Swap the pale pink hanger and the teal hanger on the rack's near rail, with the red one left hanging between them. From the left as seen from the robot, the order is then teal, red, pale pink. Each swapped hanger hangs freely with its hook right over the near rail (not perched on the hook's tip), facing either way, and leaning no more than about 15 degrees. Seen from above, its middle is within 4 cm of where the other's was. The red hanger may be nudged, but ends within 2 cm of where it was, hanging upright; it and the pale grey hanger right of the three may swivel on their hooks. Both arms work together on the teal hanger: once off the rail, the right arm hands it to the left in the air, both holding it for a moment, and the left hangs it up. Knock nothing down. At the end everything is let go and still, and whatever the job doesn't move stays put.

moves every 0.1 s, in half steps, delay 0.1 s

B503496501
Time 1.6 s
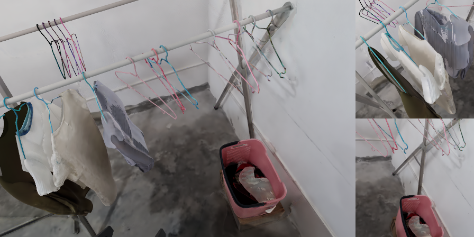C552 R470593265521535591595471490099e523591187 L336579257522537590588533466099e258592198

B506492502
B509488503
B511485504
B512483505
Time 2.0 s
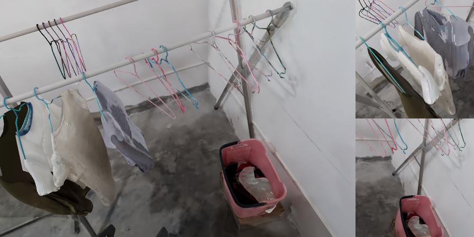C552 R472593266520535591595471490099e524591188 L337579257521537591588533466099e259592198

B512483505
B512483505
B512483504
B512483504
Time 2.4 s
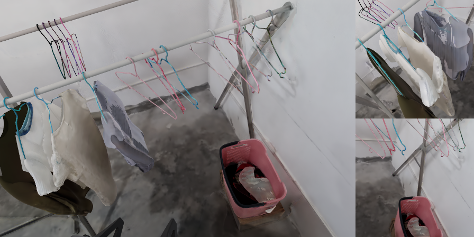C552 R475593268519535591595471491099e528591191 L341579259520537591588533467099e263592199

B512483504
B512483504
B512483505
B512483505
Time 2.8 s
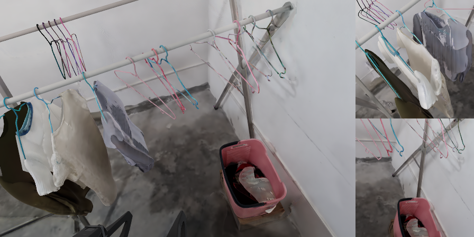C552 R478593271519535592595471492099e533591194 L344579260520537591589533468099e267592200

B512483505
B512483504
B512483504
B512483505
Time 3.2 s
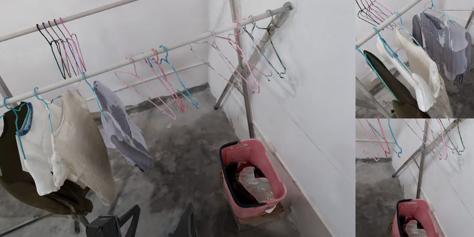C552 R482593274518535592595471493099e537591198 L348579262519537591589533468099e271592200

B512483505
B512483505
B512483504
B512482504
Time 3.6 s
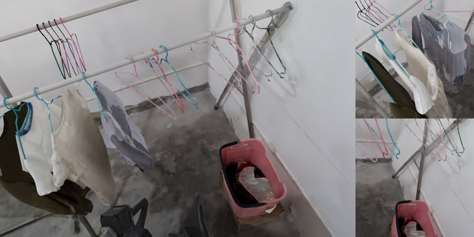C552 R485593277517535592595471494099e541591201 L351579263518537591589533469099e275592201

B512482504
B512482505
B512483505
B512483504
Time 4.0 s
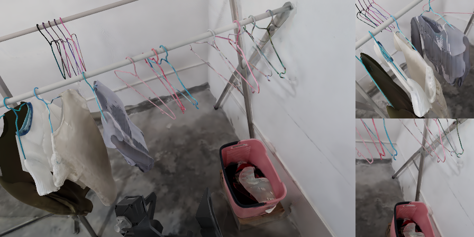C552 R488593279516535592595471495099e545591204 L355579265517537591590533470099e279592202

B512483504
B512483504
B512483504
B512483505
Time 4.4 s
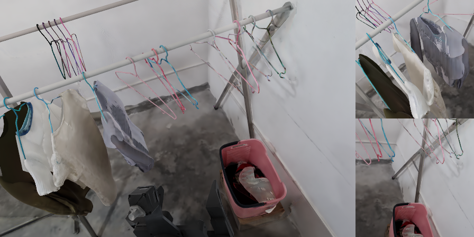C552 R492593282515535592596471496099e549591208 L358579266516537592590533471099e283592203

B512483505
B512483505
B512483505
B512483504
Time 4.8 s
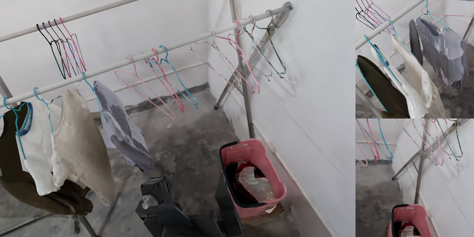C552 R495593285514535592596471497099e553591211 L362579268515537592590533472099e287592204

B512483504
B512483504
B512483504
B512483505
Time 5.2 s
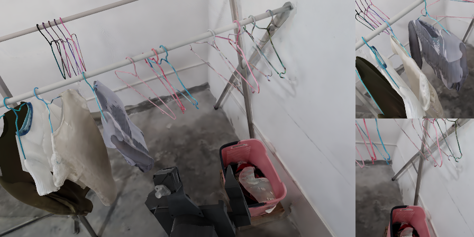C552 R498593288513535593596471497099e557591214 L365579270514537592590533473099e291592205

B512483505
B512483505
B512483505
B512483504
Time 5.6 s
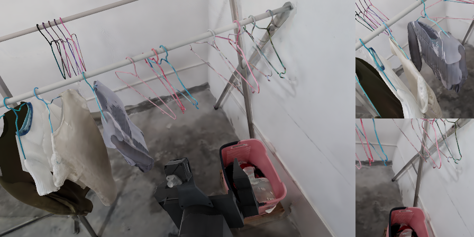C552 R501593291512535593596471498099e561591218 L368579271514537592591533474099e295592206

B512483504
B512483504
B512483504
B512482505
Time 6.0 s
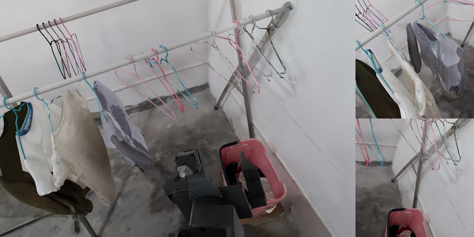C552 R505593295512535593596471499099e565591222 L372579273513537592591533475099e300592207

B512482505
B512482505
B512483504
B512483504
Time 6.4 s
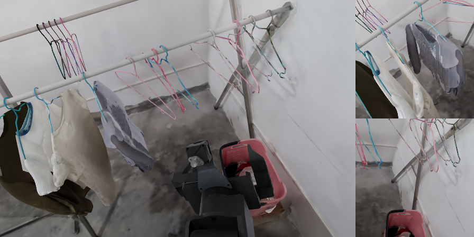C552 R508593297511535593596471500099e568591225 L375579275512537592591533475099e303592208

B512483504
B512483504
B512483505
B512483505
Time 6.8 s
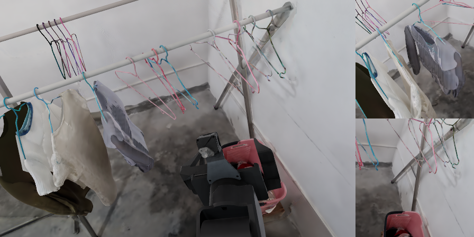C552 R511593300510535593596471501099e572591229 L379579277511537592591533476099e307592209

B512483505
B512483504
B512483504
B512483504
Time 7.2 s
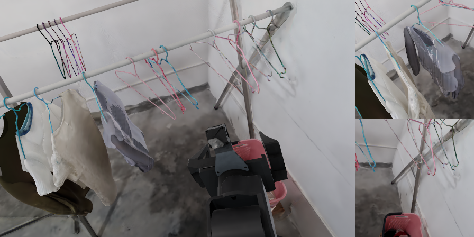C552 R514593303509535593596471502099e576591233 L382579279510537592592533477099e311592210

B512483504
B512483505
B512483505
B512483505
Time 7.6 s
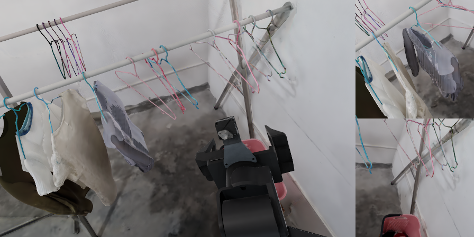C552 R517593306508535593596471503099e580591236 L385579281509537593592533478099e315592212

B512483505
B512482504
B512482504
B512482504
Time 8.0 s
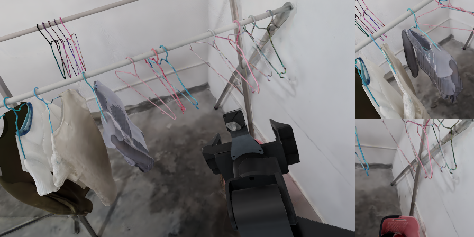C552 R520593310507535593596471504099e583591240 L388579282508537593592533479099e319592213

B512483504
B512483505
B512483505
B512483505
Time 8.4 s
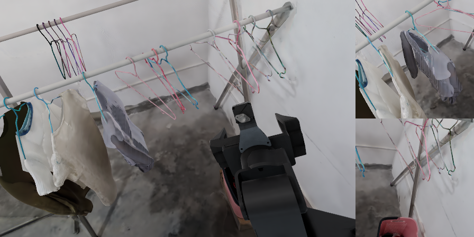C552 R523593313506535593596471505099e587591244 L392579284507537593592533480099e323592214

B512483504
B512483504
B509487503
B506491502
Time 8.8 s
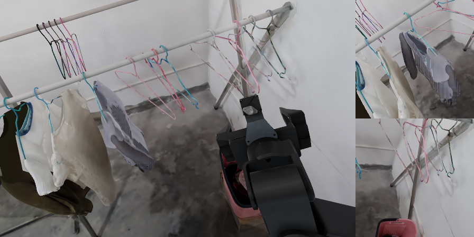C552 R526593316506535593595471505099e591591247 L395579286507537593592533480099e327592215

B504495501
hold
hold
hold
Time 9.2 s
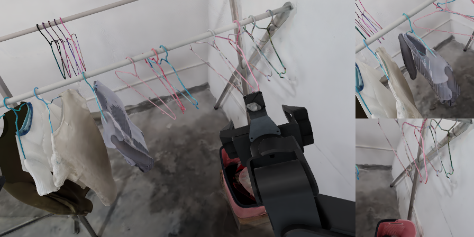C552 R527593317505535593595471506099e592591249 L396579287506537593592533481099e328592216

hold
R497514512504496502460 L496530504502508494460
R492528525506492504460 L491558511505516488460
R495538522500492504460 L485570509499514486461
R497532520502492506463 L489576509497514486481
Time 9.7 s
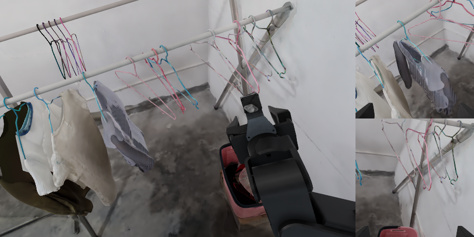C552 R526596320501532595595471509056e592594251 L395584289514532594593529476057e326602215

R500528526509492507479e510530497 L499574510501518488500
R500544530505492508493e510536499 L491590513499518482500
R507532518 L492564507495510486500
R505538520498496504500 L499558510495506488500
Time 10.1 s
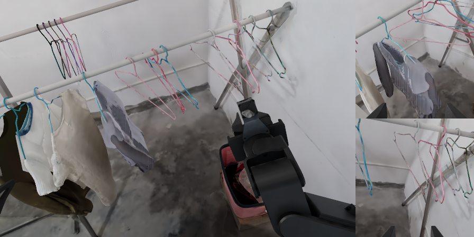C552 R523601325492526596596474515026e593600252 L394597291528528592591521465045e324623212

R502530528506492506500 L511562513503514490500
R506546536503492508500 L507590516497516484500
R512530523500498506500 L499564508495506486500
R514522523502498506500 L507556512495504488500
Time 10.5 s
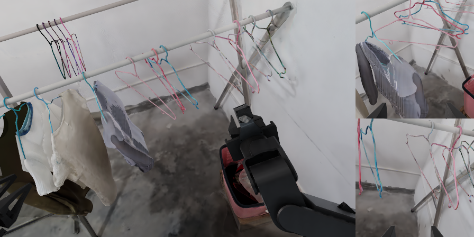C552 R521608330484523596595476522026e594607253 L395608293538524589590514458045e326636207

R504524530507492508500 L519558519503510488500
R510546537503494510500 L523588519495512484500
R514530525500500506500 L507560512493504486500
R514526523500500506500 L515554513495504488500e506520500
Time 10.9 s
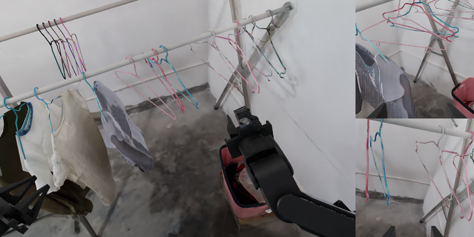C552 R519613335476518596594480527026e595613253 L398618297545519587588509453045e327641204

R504524530507492508500 L526554522503504488500
R506546538503492510500 L532578524495506482500
R516532527500500506500 L519548513495504490500
R514526527500500506500 L519546517497500490500
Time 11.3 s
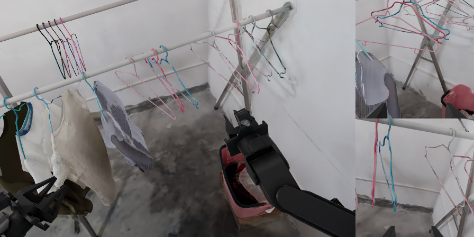C552 R518619339469512594593483533026e595618253 L404628300550513585586503449045e327642207

R502524530505492508500 L528544528505498488500
R504544538501492508500 L548568525497504488500
R510532529 L531538516e501510546
R508526528500498506500 L533536518498500496500e513546549
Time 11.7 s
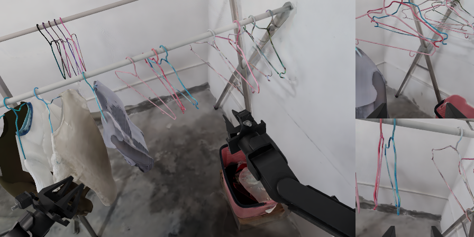C552 R518624344463508593592485538026e595622253 L410637304550507586586496450045e327643215

R492526531505490510500 L538534530507494489500
R495544538501490510500 L560550526503500484500
R500532530498496506500 L537536518499500488500
R502526530501496508500 L535530522499496490500
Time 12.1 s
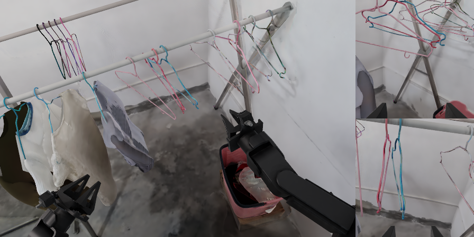C552 R517630349457504590589489543026e594626255 L419644308550500587587493451045e334659226

R494528530505490510500 L542534529505492492500
R495544538501490510500 L566542532503496484500e585624543
R502532530498496506500 L543536521497496490500e560582522
R502530530498498506500 L540526523501494490500
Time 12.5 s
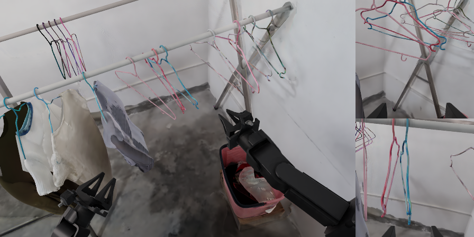C552 R515634353450498587586492550026e593629257 L426649312545495589589491455045e344674232

R492534531503490508500 L548526527508492495500
R489548539501490510500 L568540534503492488500
R500536532498498506500 L548530523499496490500
R498534532498498504500 L546528523500494494500
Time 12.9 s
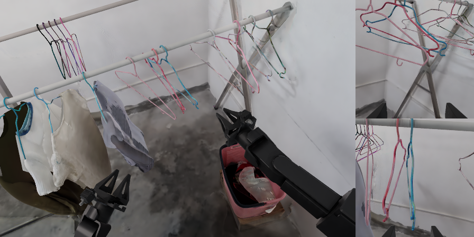C552 R513639359445493583583495555026e590632261 L437654317540489591590488459045e359688237

R488534533500492506500 L550524527508488497500
R485550541498492506500 L574532531505492490500
R492542529 L553528521500496494500
R496540530496500500500 L544526525502494496500e565532508
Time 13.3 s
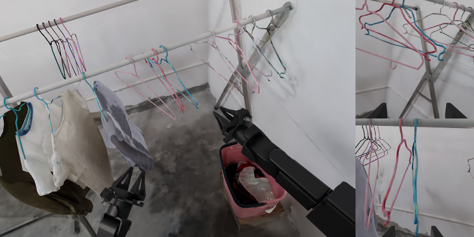C552 R511643363440489580580498560026e586635265 L445658320534484593593487464045e371696241

R486536531498496502500 L552522529508488497500e581536511
R477546540498496502500 L572538533503488492500
R482538525 L555526520502496494500
R490536525 L546528523502494498500
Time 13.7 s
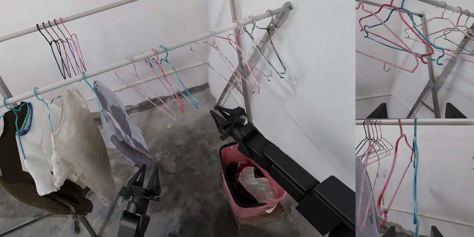C552 R508647369438488578579499562026e582637269 L455661325526478594594486470045e385702242

R490532525 L546520525506490498500
R482532525498500500500 L560526526502492498500
R477530520 L553520519504496498500
R487526515 L531516516502496500500
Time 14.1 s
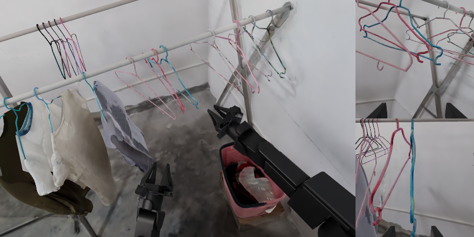C552 R506651373439487578579500562026e578639273 L463665328520474594596485475045e395704244

R493526513 L525516514500496500500
R493522509 L529506510502496498500
R488522507 L529506508
R486520507 L527506508502498498500
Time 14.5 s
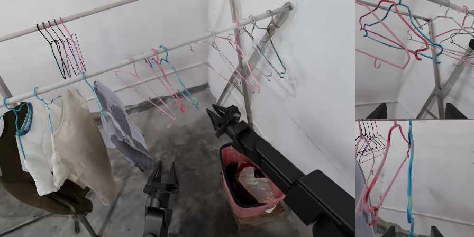C552 R505652375439487578579500561026e576640275 L467667331517473595596485478045e401705245

R488520507 L521506509
R490520507 L523506509502498500500
R490520505 L520502507
R490518505 L520502507
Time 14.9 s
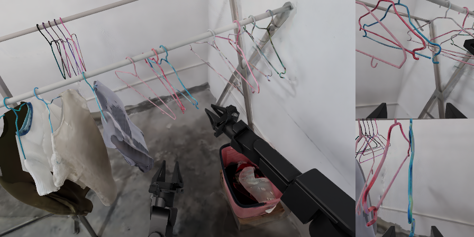C552 R504653376439487578579500561026e575640276 L469669332515471595597485480045e404706245

R490516503 L514500505
R492514501 L510498503
R494514500 L510498501
R494514500 L510498501
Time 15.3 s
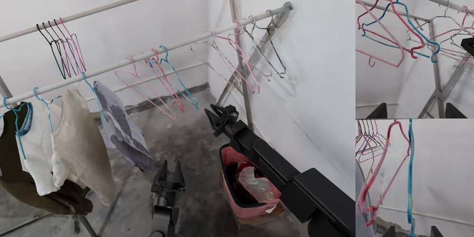C552 R504654376439488578579500561026e574640276 L470669332515471595597485480045e406706246

R494512500 L510498501
R496508498 L510496501
L506496502
hold
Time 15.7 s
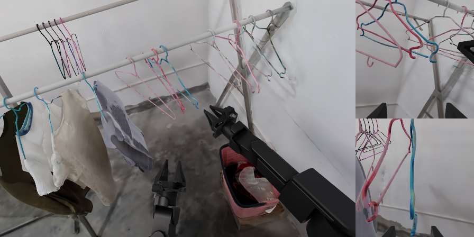C552 R503655376439488578579500562026e574641277 L471669332515471594597484479045e406706246

hold
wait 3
R481508521500498500500
R465514540
R470510536
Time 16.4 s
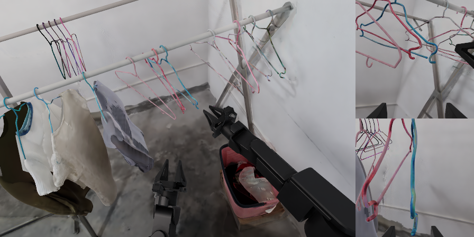C552 R501657378438489578578500562026e572641278 L471669332516471594597485479045e406706246

R476498532502498500500
R486492535
R498492536
R486492527
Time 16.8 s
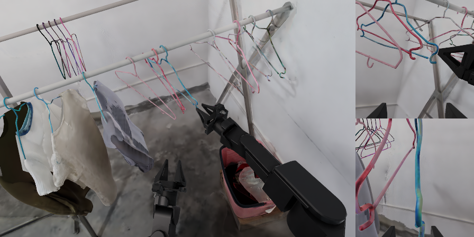C552 R495660384437489577577501564026e564642284 L471669332515471594597485480045e406706246

R486490525
R488488527
R493484518
R497486516
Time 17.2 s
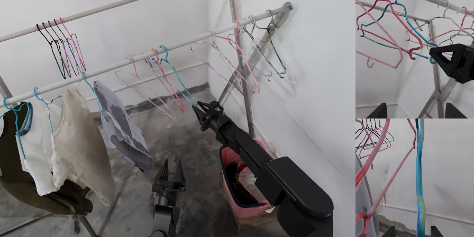C552 R492660388437489577577501564026e559642287 L471669333515471594597485480045e406706246

R497488516
R493488516
R489486517
R491486517
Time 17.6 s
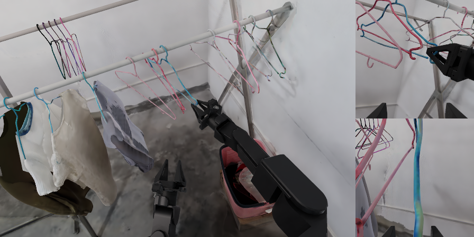C552 R491661390437489577577501564026e556642288 L471669333515471594597485480045e406706246

R495486514
R499486508
R502486506
R502486504
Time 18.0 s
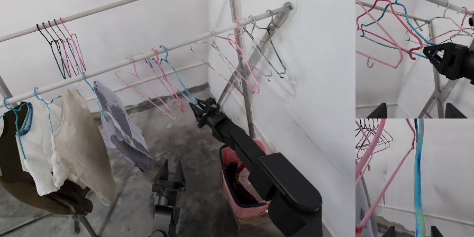C552 R489660391437489577577501563026e554641290 L471669332515471594597485480045e406706246

R502486504
R502486504
R502488502
R502494502
hold
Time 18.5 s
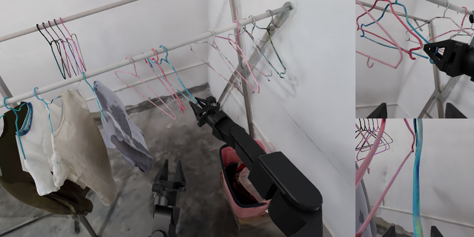C552 R489659392437488577577500563026e554641290 L471669332515471594597485480045e406706246

hold
R502500500500500500473
R502500500500500500473
R502500500500500500487
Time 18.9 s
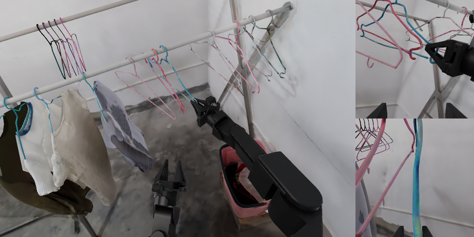C552 R489659392437488577577500563009e554641290 L471669332515471594597485480045e406706246

R502500500500500500495
R502500500500500500495
R502500500500500500495
R512482499
R524464500
R530450500
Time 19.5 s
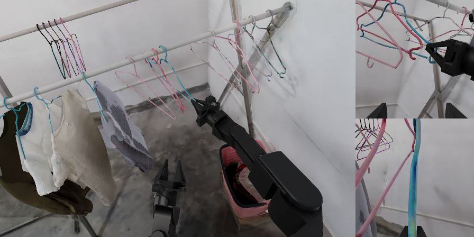C552 R490657392436490576577499564005e555639289 L471669332515471594597485480045e406706246

R534448498
R528456492
R521462485
R511472489
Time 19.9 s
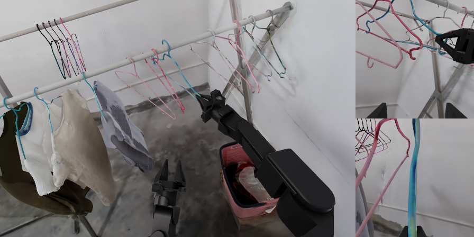C552 R495652391437491577577499564005e559637288 L471669332515471594597485480045e406706246

R506480494
R502486498
R502488498
R502488498
R502488498
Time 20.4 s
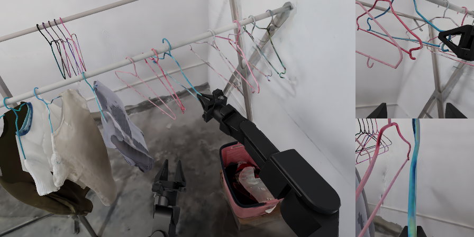C552 R496650391436490576577499564005e561636287 L471669332515471594597485480045e406706246

R502490498
R504494500
R506498500
hold
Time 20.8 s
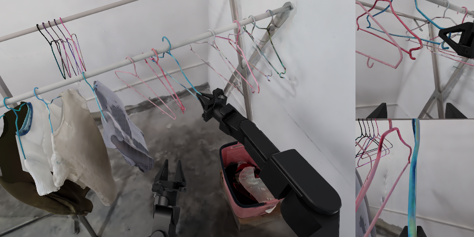C552 R496649390436489576577500564005e561636287 L471669332515471594597485480045e406706246

hold
hold
hold
R509500485 L500502500496500498500
R522500471 L500502500492500499500
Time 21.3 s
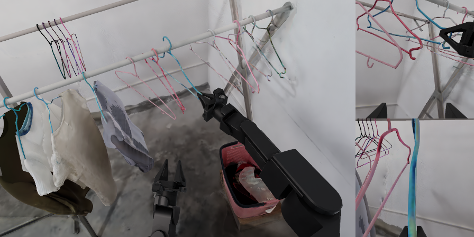C552 R496648390437488576577500564005e562636286 L471669333515471595597485480045e406706246

R541506451 L498498498490502499500
R547514443 L496496498488502497500
R531518454 L496488496494500496500
R519530455 L496486496496500496500
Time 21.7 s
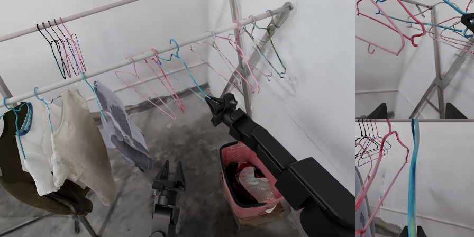C552 R505648382437489577578499563005e571636280 L471671333516480597597483481045e407706246

R515542451 L498490498492502497500
R522560442 L496486498492502497500
R522550463 L494484498
R516550465 L494484498498500496500
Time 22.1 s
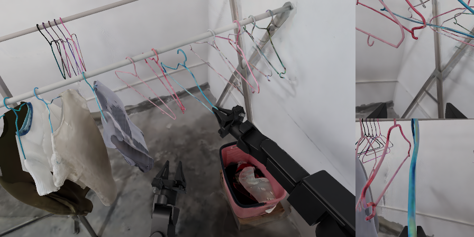C552 R510654374437488577578501563005e578639273 L471671333516486598596481481045e407705247

R511556459 L494492500494500496500
R517574449 L494488500492500497500e495494516
R516566463496502496495 L496486500e495494516
R514560463 L500480498498502498500
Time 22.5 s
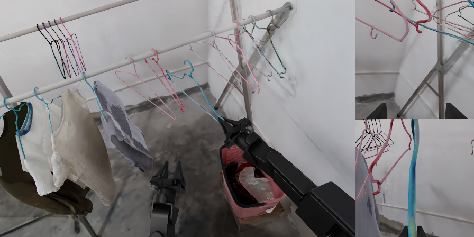C552 R515663366439487578579500562005e583643267 L471671333516492598596479483045e407705248

R509560453 L494494496492502499500
R516576447496498496495 L492492497494502496500
R513570461494500494495 L492488499
R509562461494498496495 L490490501496500498500
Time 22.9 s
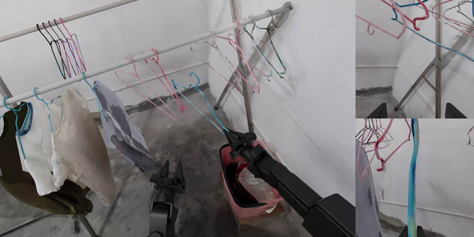C552 R518670360439487578579500562005e585645262 L471671333517496598596477483045e407705249

R507558453 L490492501490500499500
R516574447 L492488501492500497500
R511570457494500496495 L492484501
R499562456496500496495 L494488500496500496500
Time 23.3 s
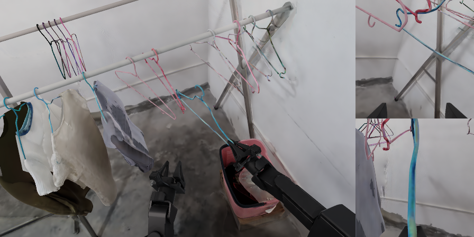C552 R521679353439487578579500561005e587648258 L471672333518503598596476483045e408704251

R486558447 L494492500492500497500e497494516
R484572435496498498495 L492484501492498497500e497492520
R489564451494498496495 L496484500
R471548454494498498495 L496488496498502498500
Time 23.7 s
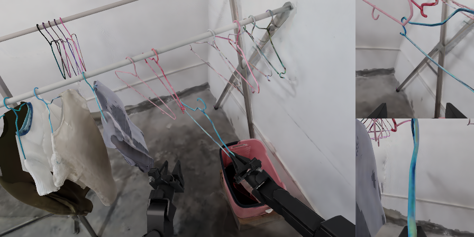C552 R521688345440487579580500560005e588651254 L470672333517509598596474486045e408703253

R455534453 L498496496492502497500
R436540438 L494492498492500497500
R447538451496494502495 L496488500
R441526462496496500495 L496486498496500496500
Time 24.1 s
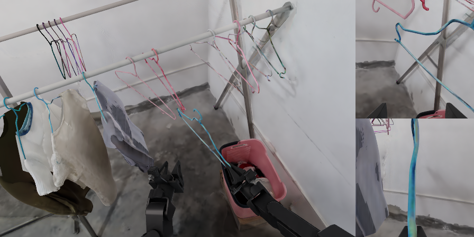C552 R516693337442488580581499558005e588655252 L470673333517515597595473487045e408703254

R424516467 L496490498492500497500
R399512455498494504495 L494484500494500496500
R415518458496492506495 L496484500e497492518
R421514463496492504495 L494486500498498496500e495492516
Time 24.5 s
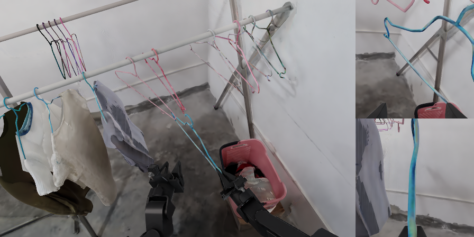C552 R504694332443487581582500557005e585660253 L469673333517521596595471490045e409702256

R430508473 L496490500496500498500
R420506469496496504495 L494494498
R424508467496494504495 L494492498498500498500
R442510472498494502495 L494492498
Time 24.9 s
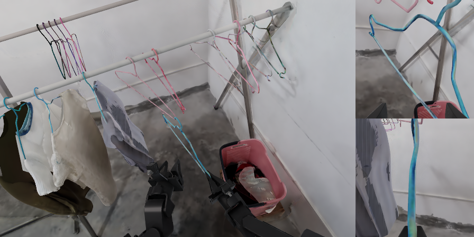C552 R496693330445488582583499556005e581664254 L470673333517524596595470490045e409701257

R456510479 L494488500
R459510481 L494490498500500498500
R456510479498494502495 L494492498
R458510477498494502495 L494492500e491492513
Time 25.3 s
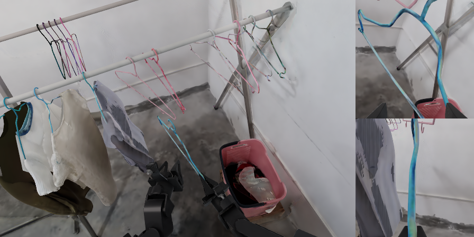C552 R491693329445488583583499556005e579666256 L470672333517525595595470490045e409701258

R463512480 L496498500498500500500e491492515
R463512480 L502498500
R463510480 L496506500
R465510480 L494506500496500500500
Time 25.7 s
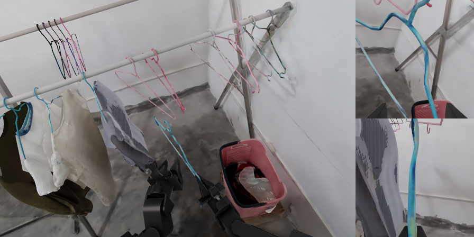C552 R488693328445488582583500556005e577668257 L470670333518524595594469491045e409700259

R471512482 L494506500
R475512484 L496502500
R479512483
R479512483
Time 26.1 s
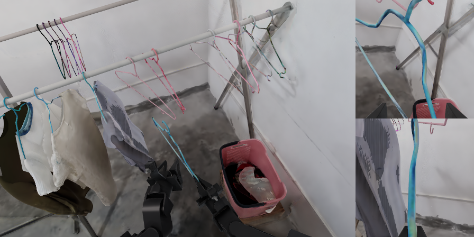C552 R486693327444488582583500556005e576668257 L469671333517525595595469491045e409700260

R483510489
R492504497
hold
hold
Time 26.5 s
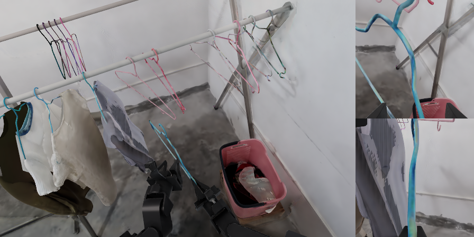C552 R484694326443488581582500557005e575669257 L469671333518526595595469491045e408700260

hold
L504510526498498500500
L507518548496498498500
L503520550
L501522544
L506522536
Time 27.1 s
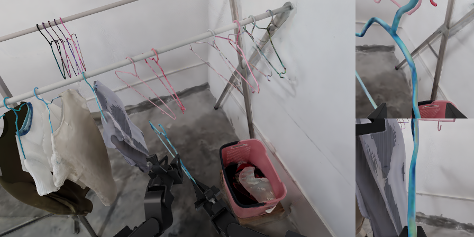C552 R484694325443488581582500557005e575669257 L470673339518526595594468491045e408698263

L506518534
L508512526
L509510521
L513508519e511492513
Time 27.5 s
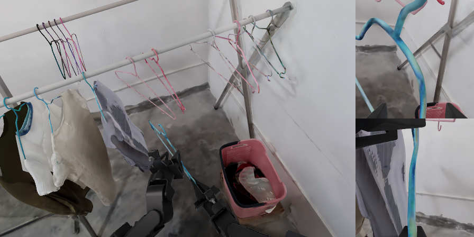C552 R484694325443488581582500557005e575669257 L469675344517527595595469492045e408697264

L513510519e509492515
L509508517
L509514511
L509514511
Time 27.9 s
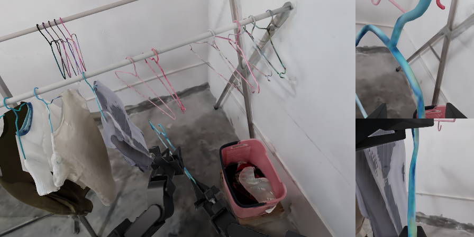C552 R484694325443488581582500557005e575669257 L470675348517526595594468492045e409696266

L509512511
L509508509
L508508505
L508506503498500498460
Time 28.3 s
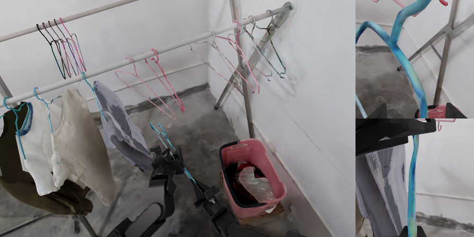C552 R484694325443488581582500557005e575669257 L470676349517527595595469492045e409696267

L508504503498500498460
L508504503498500498469
L508504503498500498489
L506502502498498498495
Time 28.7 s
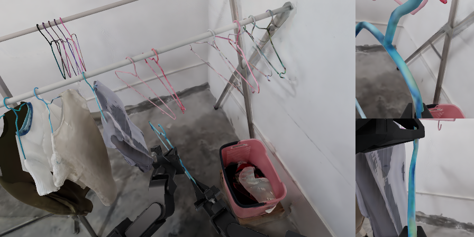C552 R484694326443488581582500557005e575669257 L471677349517527595595469492006e409696267

L506500500498500498495
L508498499500500498495
L506496500
L506496498
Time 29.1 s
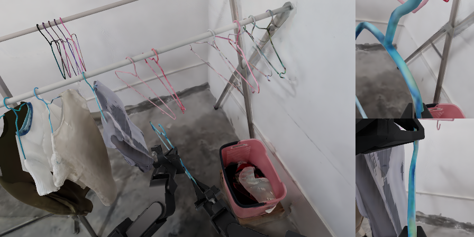C552 R484694326443489582582500557005e575669257 L471677349517528595595468493006e410696267

L506496496
L506498498
L504500498
hold
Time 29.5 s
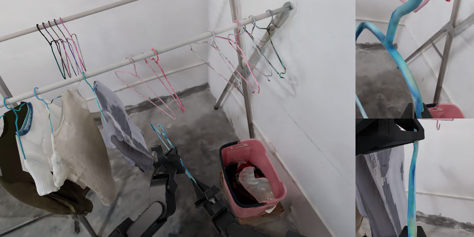C552 R484694326443489582582500557005e575669257 L471678349516528594595468493006e410696267

hold
hold
R500500498500500500527
R500500500500500500527
R502500500500502500520
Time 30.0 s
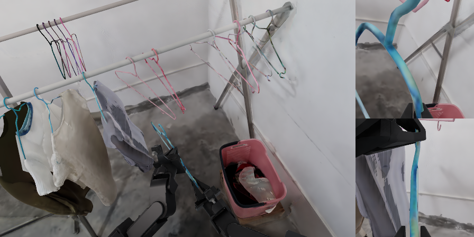C552 R484694326443488581582500557019e575669257 L472677349517528594594467493005e410696267

L490504503
L488504503
L488504503
L492502503
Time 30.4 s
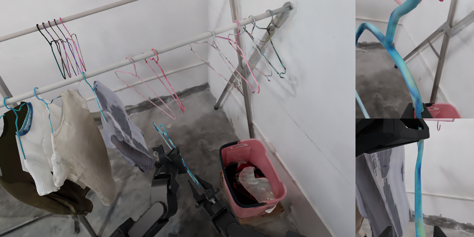C552 R484694326443488582582500557030e575670257 L473677349517528594594467493005e411696266

R516504475 L494502500
R531506454 L494502500
R541512447 L494502500
R547516453 L494502500
R530498494502498498500 L478478505500502502495
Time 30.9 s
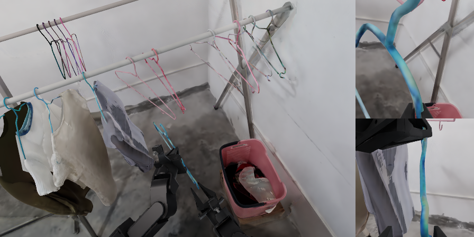C552 R487695318443488581582501558030e578669253 L472677349517529594594467493005e410696267

R514484529504494502500 L462454508500504502495
R515482541 L465448512506502502495
R516482561506502498500 L467444514508502499495
R507478574506500502500 L469450510502506500495
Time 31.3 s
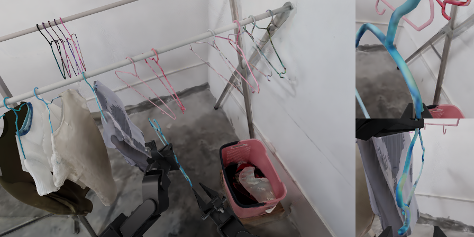C552 R488693318439486578578502562030e580667253 L467671350519529594595469491005e405693270

R504468590510500503500 L455438515
R500466592510498503500 L449428519506502500495
R502470590510500501500 L459432517506504500495
R506470592510502501500 L459436515504504502495
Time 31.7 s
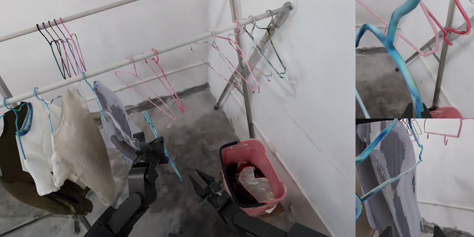C552 R485689331435481574575502566030e577664260 L460661353522528593594470487005e398688275

R504470590508500503500 L459436517
R504468592508500503500 L459432519506502500495
R506468594508500503500 L463432519506504500495
R506468590508502503500 L463438517
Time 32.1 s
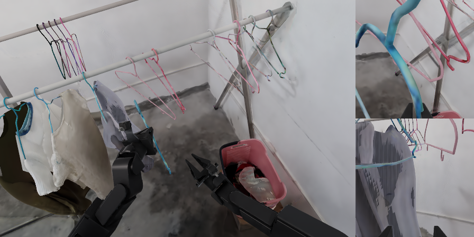C552 R482684344432476569571501570030e571662268 L453650356525528593594471484005e391682279

R508472584506504504500 L465442516504502500495
R509476572506502504500 L473448514
R512478561506502502500 L475460512502500502495
R515482549504504502500 L484470507
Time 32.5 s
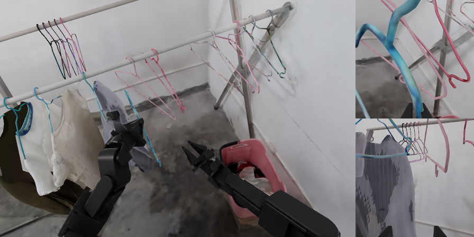C552 R480680356430471566568501573030e564660276 L447640358526527593594472481005e387676283

R515484543502506502500 L486476507
R513484537502504502500 L488482507500502498495
R508480536 L487480509
R512480535504504502500 L485482509
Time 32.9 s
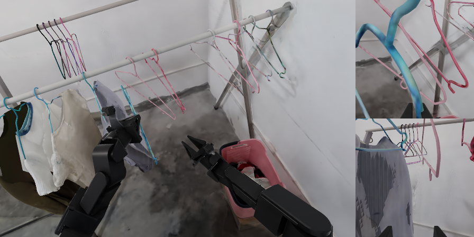C552 R479679361430470565568500573030e561658278 L445637359528526592594472480005e385673284

R512482531 L489484509
R512484531 L491486509500500500495
R512482531504502502500 L489486509
R512480527 L488490507
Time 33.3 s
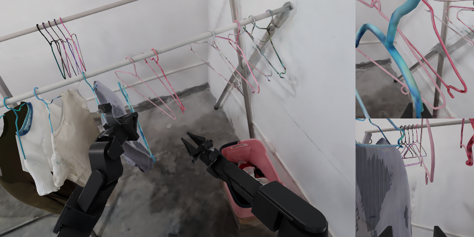C552 R479678363430469564567500574030e559658280 L444634360528525592594472479005e384672285

R514486523502506502500 L492494507
R513490515 L494498504
R511490513 L496498504
R511490513 L496498504
R511490513 L496498506
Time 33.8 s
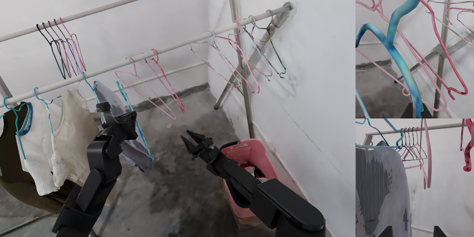C552 R479677365430468564567500574030e558657281 L443633360528525593594472479005e384671285

R509494509 L496498504
R507494508 L496500504
R504494506 L498504504
R502494504 L498504502
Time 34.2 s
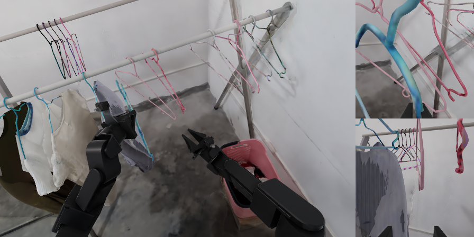C552 R480676366431468565568500573030e558657281 L443632360528525593594472479005e384671285

hold
hold
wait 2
R479492521
R463484541500498498500
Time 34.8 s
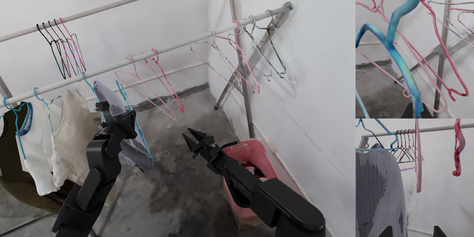C552 R480676367431468565569500573030e557656282 L443632360528525593594472480005e384671285

R459478547
R471482540
R486498533500502498500
R490502529
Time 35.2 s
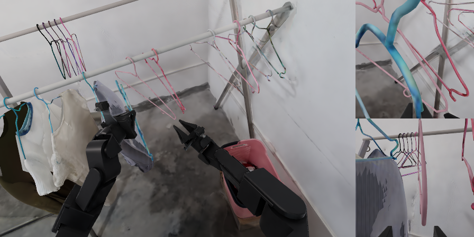C552 R472671374430467563567500574030e548654288 L443632360528525593594472480005e384671285

R491500523
R491498517
R493500514
R493500512
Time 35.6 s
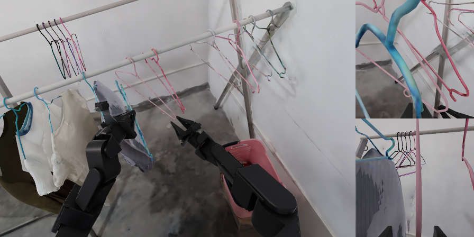C552 R469670378430467564568500574030e543652290 L443632360528525593594472480005e384671285

R493498510
R493498510
R493500510
R493500509
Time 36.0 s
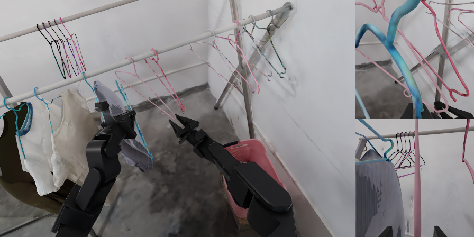C552 R467669380430467564568499574030e541652291 L443632360528525593594472480005e384671285

R498502506
R502504504
R504506502
R502504500
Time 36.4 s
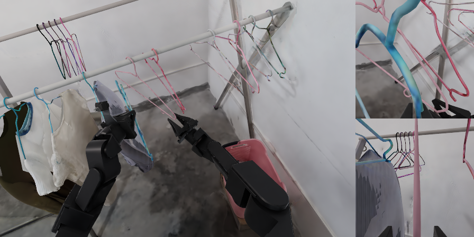C552 R466669381430467564568499574030e539651292 L443632360528525593594472480005e384671285

hold
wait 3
R500502500500500500469
R502502500500500500469
R500502500500500500483
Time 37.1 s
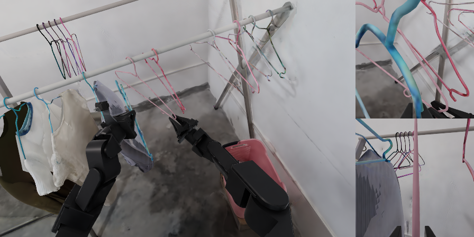C552 R467669381430467564568499574011e539651292 L443632360528525593594472480005e384671285

R500502500500500500495
R502502500500500500495
R502502500500500500495
R500480496
R495456492
R493438484
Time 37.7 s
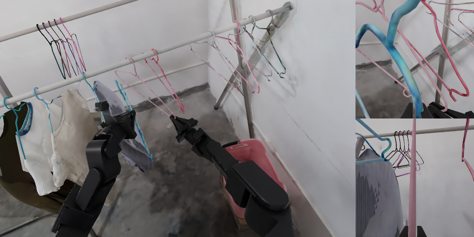C552 R466668381430469565568500573005e540651292 L443632360528525593594472480005e384671285

R503428486
R513438485
R517452481
R513470485
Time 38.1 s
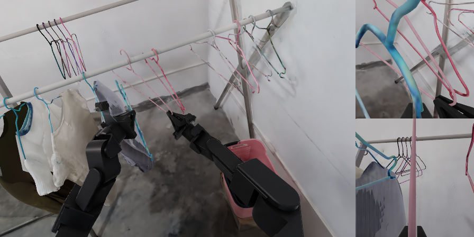C552 R465658379430468564568500574005e545648291 L443632360528525593594472480005e384671285

R510482493
R504488498
R506488500
R506488500
R506488498
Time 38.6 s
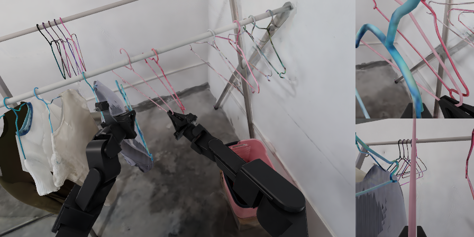C552 R466657378430468564567500574005e548648290 L443632360528525593594472480005e384671285

R506492500
R506496502
hold
hold
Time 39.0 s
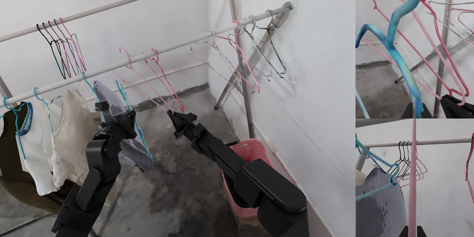C552 R467656377430467564567500574005e549647290 L443632360528525593594472480005e384671285

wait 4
R517500485
R532498470
R547502453
R547512443
R527518450
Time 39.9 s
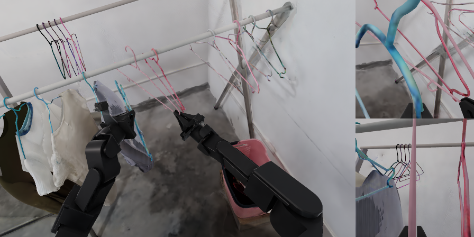C552 R475653373431467564568498573005e557647286 L442632360527525593594472480005e383671285

R523524452
R525528448
R538538441
R542550443498500498495
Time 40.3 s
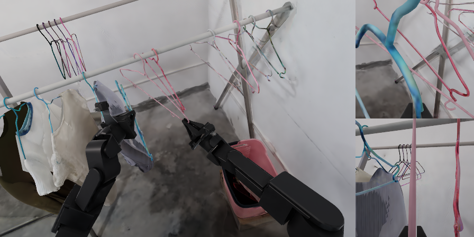C552 R482657365431467564568500573005e566649280 L442632360528525593594472480005e384671285

R535554446
R525558444498498498495
R510544461
R512546461
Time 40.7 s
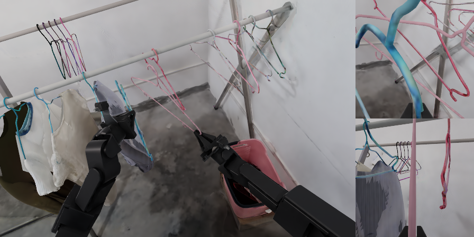C552 R492665356432467566570500572005e574652271 L442632360528525593594472480005e383671285

R519552453500498498495
R530570444
R518560461494500496495
R514550463
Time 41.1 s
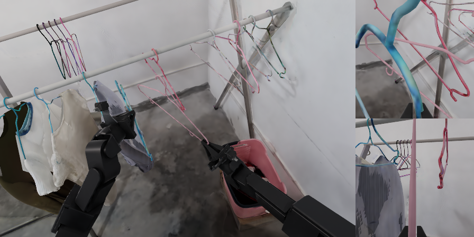C552 R498671350433466566571499571005e578654267 L442632360528525593594472480005e383671285

R515546453
R530564444496500498495
R519560459494500496495
R513552459
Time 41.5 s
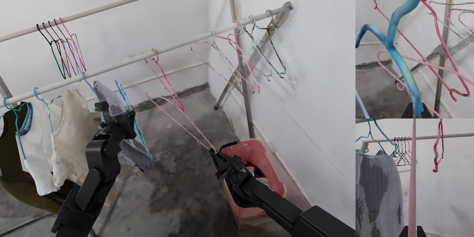C552 R504678344434466567572500570005e581655261 L442632360528525593594472480005e384671285

R517548455
R535564448496500498495
R521560459494500496495
R520554463496500496495 L502502504
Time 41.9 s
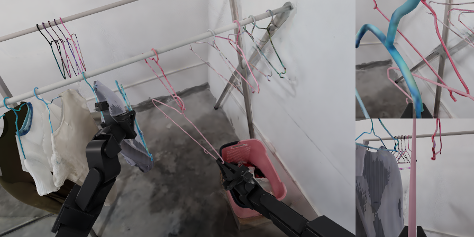C552 R510684337435465568572500569005e584657257 L443632360528525593594472480005e384671285

R525550458498500498495 L505502508
R541566451494502496495 L505504512
R528556462494502494495 L505504510
R532550470496504494495 L509504513500498502495
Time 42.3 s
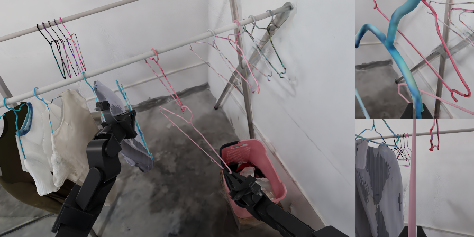C552 R515690331436465568573500568005e586658252 L443633361528526593594472480005e384671285

R542546467498506498495 L515502519
R560560462494508496495 L520504525500498500495
R556534492494512494495 L526502528500496500495
R544496527496518494495 L538504532502498500495
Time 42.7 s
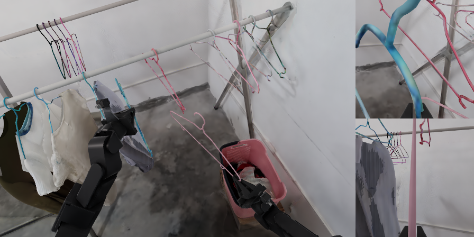C552 R524696326439465572576500565005e589658248 L441634365524526594595473483005e384670286

R524478531498514498495 L540502525
R496462534502506500495 L533504522498500502495
R475456540502504502495 L532500524500498502495
R459448547 L538496526502498500495
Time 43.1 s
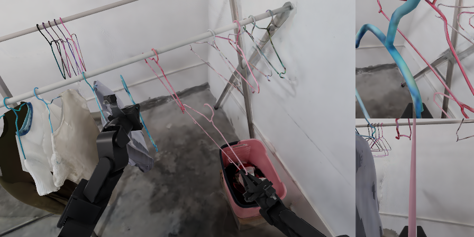C552 R530693333446469578583499556005e590656248 L445635370522525594595474485005e388669288

R462464529 L533500514
R452468527502498504495 L533498514500500502495
R450470533 L535492518502498502495
R441450544502498506495 L543490521500498500495
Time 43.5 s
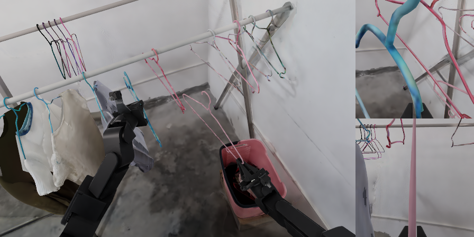C552 R527686341448470580584498554005e589654251 L447635374519524595596475487005e392668290

R452460529502498506495 L539494511
R452466525502496504495 L531492514500500500495
R452470531 L527490520502498502495
R441454544502498504495 L536486524
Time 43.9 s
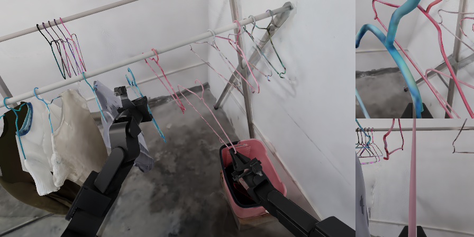C552 R520678348449470580585498553005e586654256 L450633378517524596596476489005e396666293

R456466531 L535490512
R458472527 L523494515500500500495
R458474537498500500495 L515496521
R445456548 L518492527
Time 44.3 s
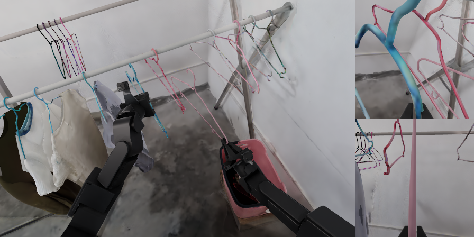C552 R514672354449469580585499553005e583653261 L451632381515524596597476491005e398664295

R458466531 L519492515
R466476530502502502495 L515494511
R468482534 L511494511
R456472535 L509492513
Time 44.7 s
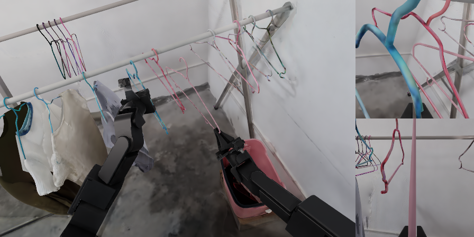C552 R508665361450469581585498552005e579652267 L452632384515524596597477490005e399662296

R460468531 L509490511
R475484522 L511492507
R481494517 L511494507
R477496516 L511494507
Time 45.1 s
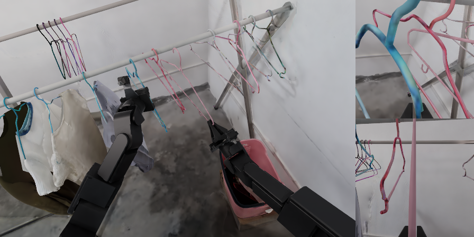C552 R504660366450468581585499552005e575651271 L451632386515524596597477490005e399661296

R475492516 L510492505
R475490514500500502495 L510492503
R481494513 L510492503
R479494513 L510492505
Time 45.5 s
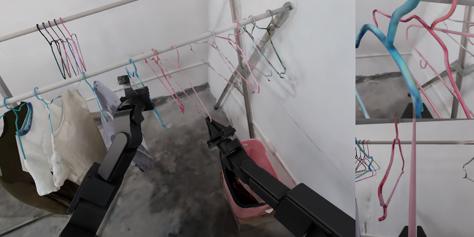C552 R502658368451468581586499552005e574650273 L451632387515524596597477490005e399661296

R479494513 L508492505
R481494509 L508492503
R484498505 L510492503
R486504505 L510492501
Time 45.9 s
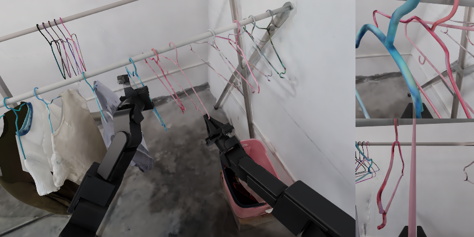C552 R501656370451467581586499552005e572650274 L450632387515524596597477490005e399661296

R486504503 L510492501
R488502501 L512494499
R494502500 L512498499
L510500499
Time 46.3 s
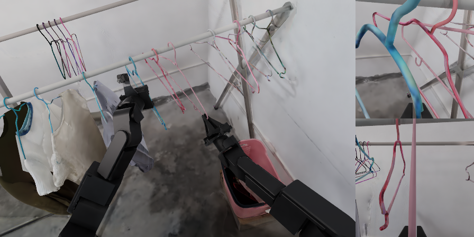C552 R499657370451467581586499552005e571650275 L451631388515524596597477490005e399660297

hold
hold
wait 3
R490504525500500502495 L493500520502498500495
R479506549500500504495 L485502539
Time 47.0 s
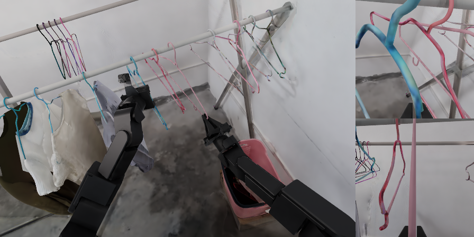C552 R499657371451467581585499552005e570650276 L452631388516523596597476490005e400660297

R474504558 L473506548
R477502552 L465508546
R491510541 L466512536
R494520534 L468516528
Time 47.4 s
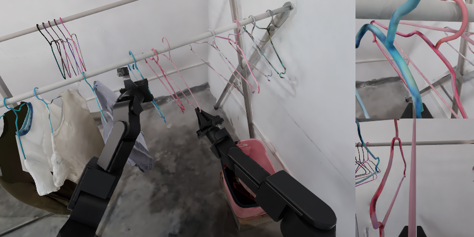C552 R493657380451466580585501553005e561651282 L449631396517522596596476489005e400657298

R496532524 L473526522
R495538518 L475532518
R499530508 L479524511
R500536504 L480530507
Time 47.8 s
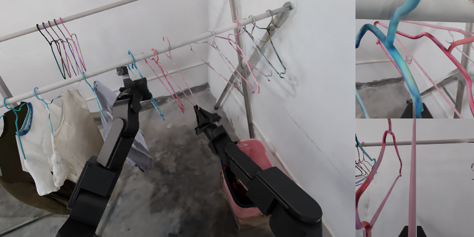C552 R492660385452465581586502551005e556651285 L447633400516522596596476489005e400657299

R498538500 L482530507
R494542502 L482536507
R492538499 L482538505
R494536496 L482536503
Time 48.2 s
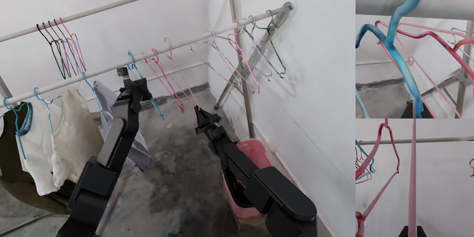C552 R492663387453465581586502551005e553652286 L447635401516521596596476489005e400657298

R498534496 L484532503
R496536494 L484532503
R494538494 L484532501
R494534494 L484532501
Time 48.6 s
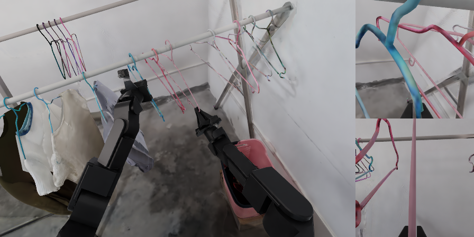C552 R492666387453465581586502551005e552653286 L446637402516521596596476489005e400658298

R496528494 L486526501
R495522492 L486522501
R495520492 L486520499
R495520492 L484520499
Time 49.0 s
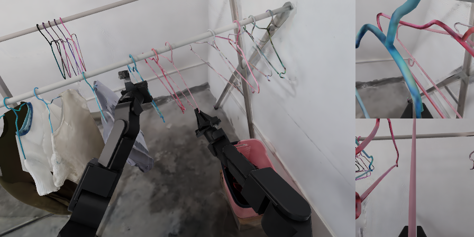C552 R492668387453465581586502551005e551654287 L446638402516522596596476489005e400659298

R495518492 L490514499
R495518492 L490506501
R498514494 L490504501
R498508496 L490504501
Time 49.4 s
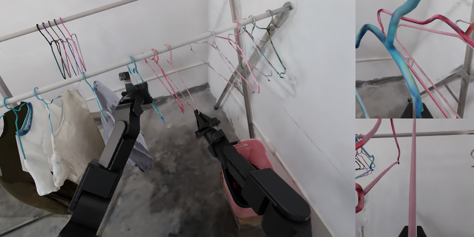C552 R492669387452466581586501551005e551654286 L446640402516522596596476489005e400660297

R500506498 L492504501
R500506498 L496504500
R500506498
R500504498
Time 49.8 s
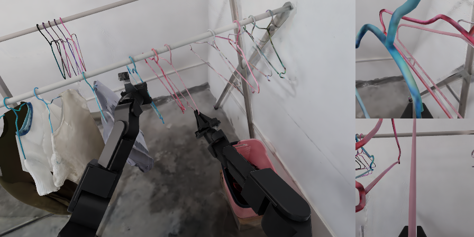C552 R491669386452466581586501551005e551654286 L445640402516522596597476489006e400660297

hold
R502504500
R502504500
R502504500
hold
R500502500500500500509 L500502500500500498509
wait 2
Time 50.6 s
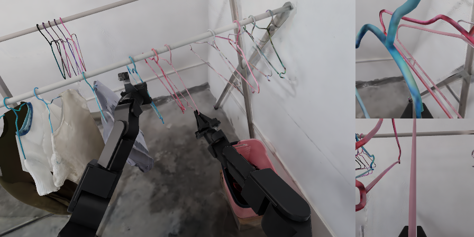C552 R491669386452466581586501551005e551654286 L445640402516522596597476489006e399660297

hold
hold
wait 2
R502502500500500500540 L500502500500500500540
R502502500500500500540 L500502500500500500540
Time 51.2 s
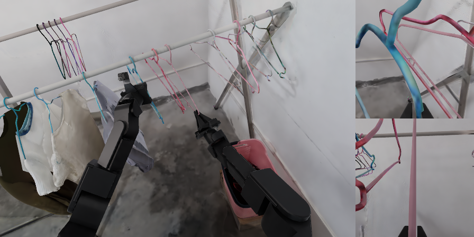C552 R491670386452466581586501552012e551654286 L445641402516522596596476489012e399660297

R502496502500502500533 L502494500500500502540
R502488506502502500513 L504484500502500502522
R500486504 L502486502504500502510
R500490502 L504486502
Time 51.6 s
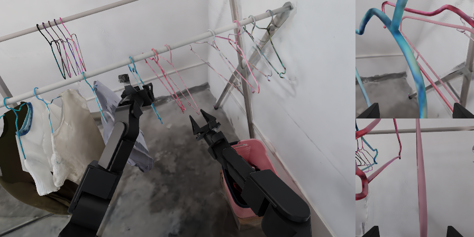C552 R491672386452467581586501551050e551655286 L445643402516524596596475490058e399661296

R502490502 L502488500
R500490502 L502490500
R500492502 L502494500
R500494502
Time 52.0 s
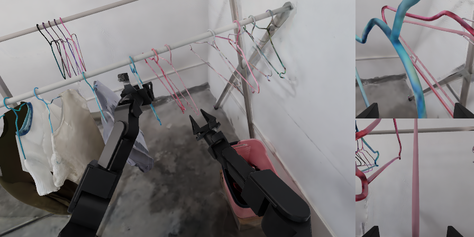C552 R491671386452467581586501551050e551655286 L445641402516523596596475490058e399660297

hold
hold
hold
hold
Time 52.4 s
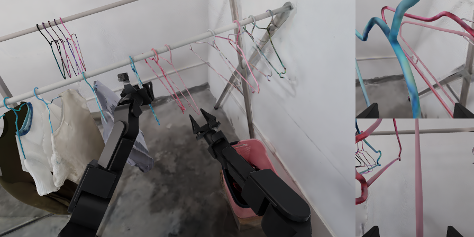C552 R491671386452467581586501551050e551654286 L445641402516523596596475490058e399660297

hold
hold
R509506485 L499496484
R516512473 L496492466
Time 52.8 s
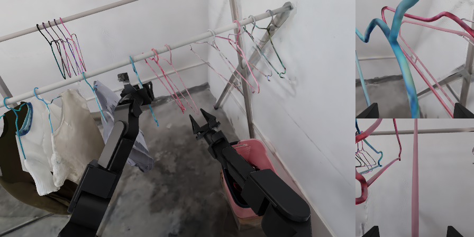C552 R491671386452466581586501551050e552655286 L445641402515523596596475491058e399660297

R521518460 L495488454
R531532456 L491500451
R531534448 L490502445
R527528446 L494496440
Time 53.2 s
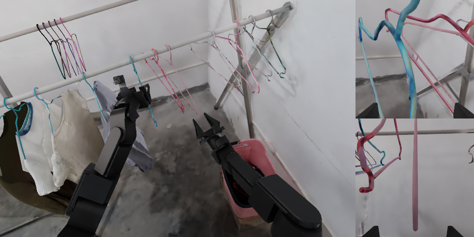C552 R495673380452466581586500551050e557656282 L443638394515523596596475491058e396663295

R523524450 L496492446
R517522459 L497496454
R508514475 L496504474
R507514478 L497506478
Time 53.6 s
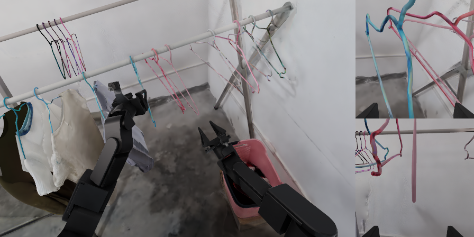C552 R499676373452466581586500551050e564658277 L442635385515522596596475490058e393666292

R511514477 L496508476
R514518475 L496508474
R517520479 L497508478
R511516481 L495508480
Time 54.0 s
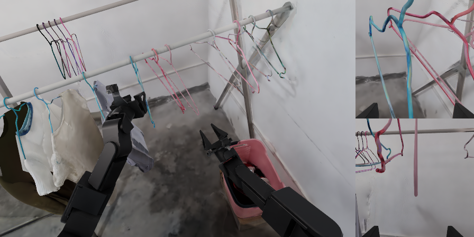C552 R501677370452466581586500551050e566659275 L442635382516522596596475490058e391667291

R509516481 L495508480
R511516479 L495510480
R511518481 L497510484
R507514487 L497512490
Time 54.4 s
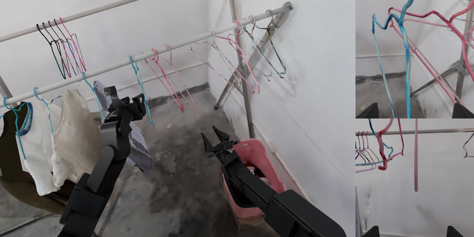C552 R502677368452466581586500551050e568659273 L441634379516522596596475490058e390667290

R503512492 L498512494
R501510492 L496514496
R503510492 L496514496
R503512492 L496514496
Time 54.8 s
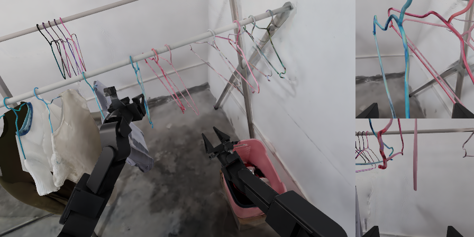C552 R502678367452466581586501552050e568659273 L441634379516522596596475490058e390667290

R504510494 L498510496
R504506498 L500504498
hold
hold
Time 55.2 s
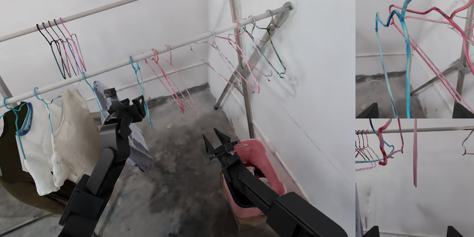C552 R503679366452466581586501551050e568660272 L441635378516522596596476490058e390668290

hold
hold
hold
hold
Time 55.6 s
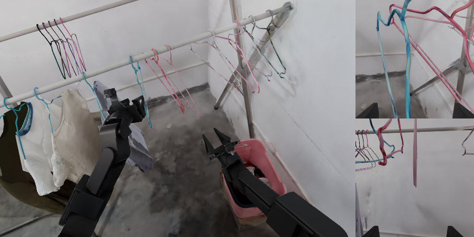C552 R503679366452466581586501551050e569660272 L441635378516522596596476490058e390668290

hold
hold
hold
hold
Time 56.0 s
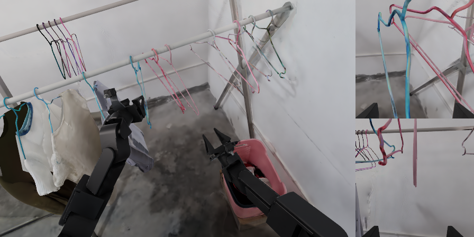C552 R503679366452466581586501551050e569660272 L441635378516522596596476490058e390668290

hold
hold
hold
hold
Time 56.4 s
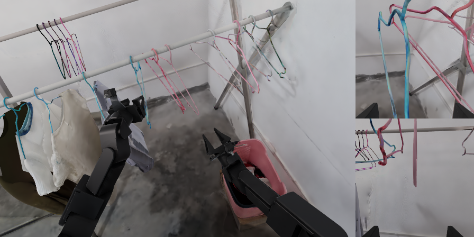C552 R503679366452466581586501551050e569660272 L441635378516522596596476490058e390668290

done
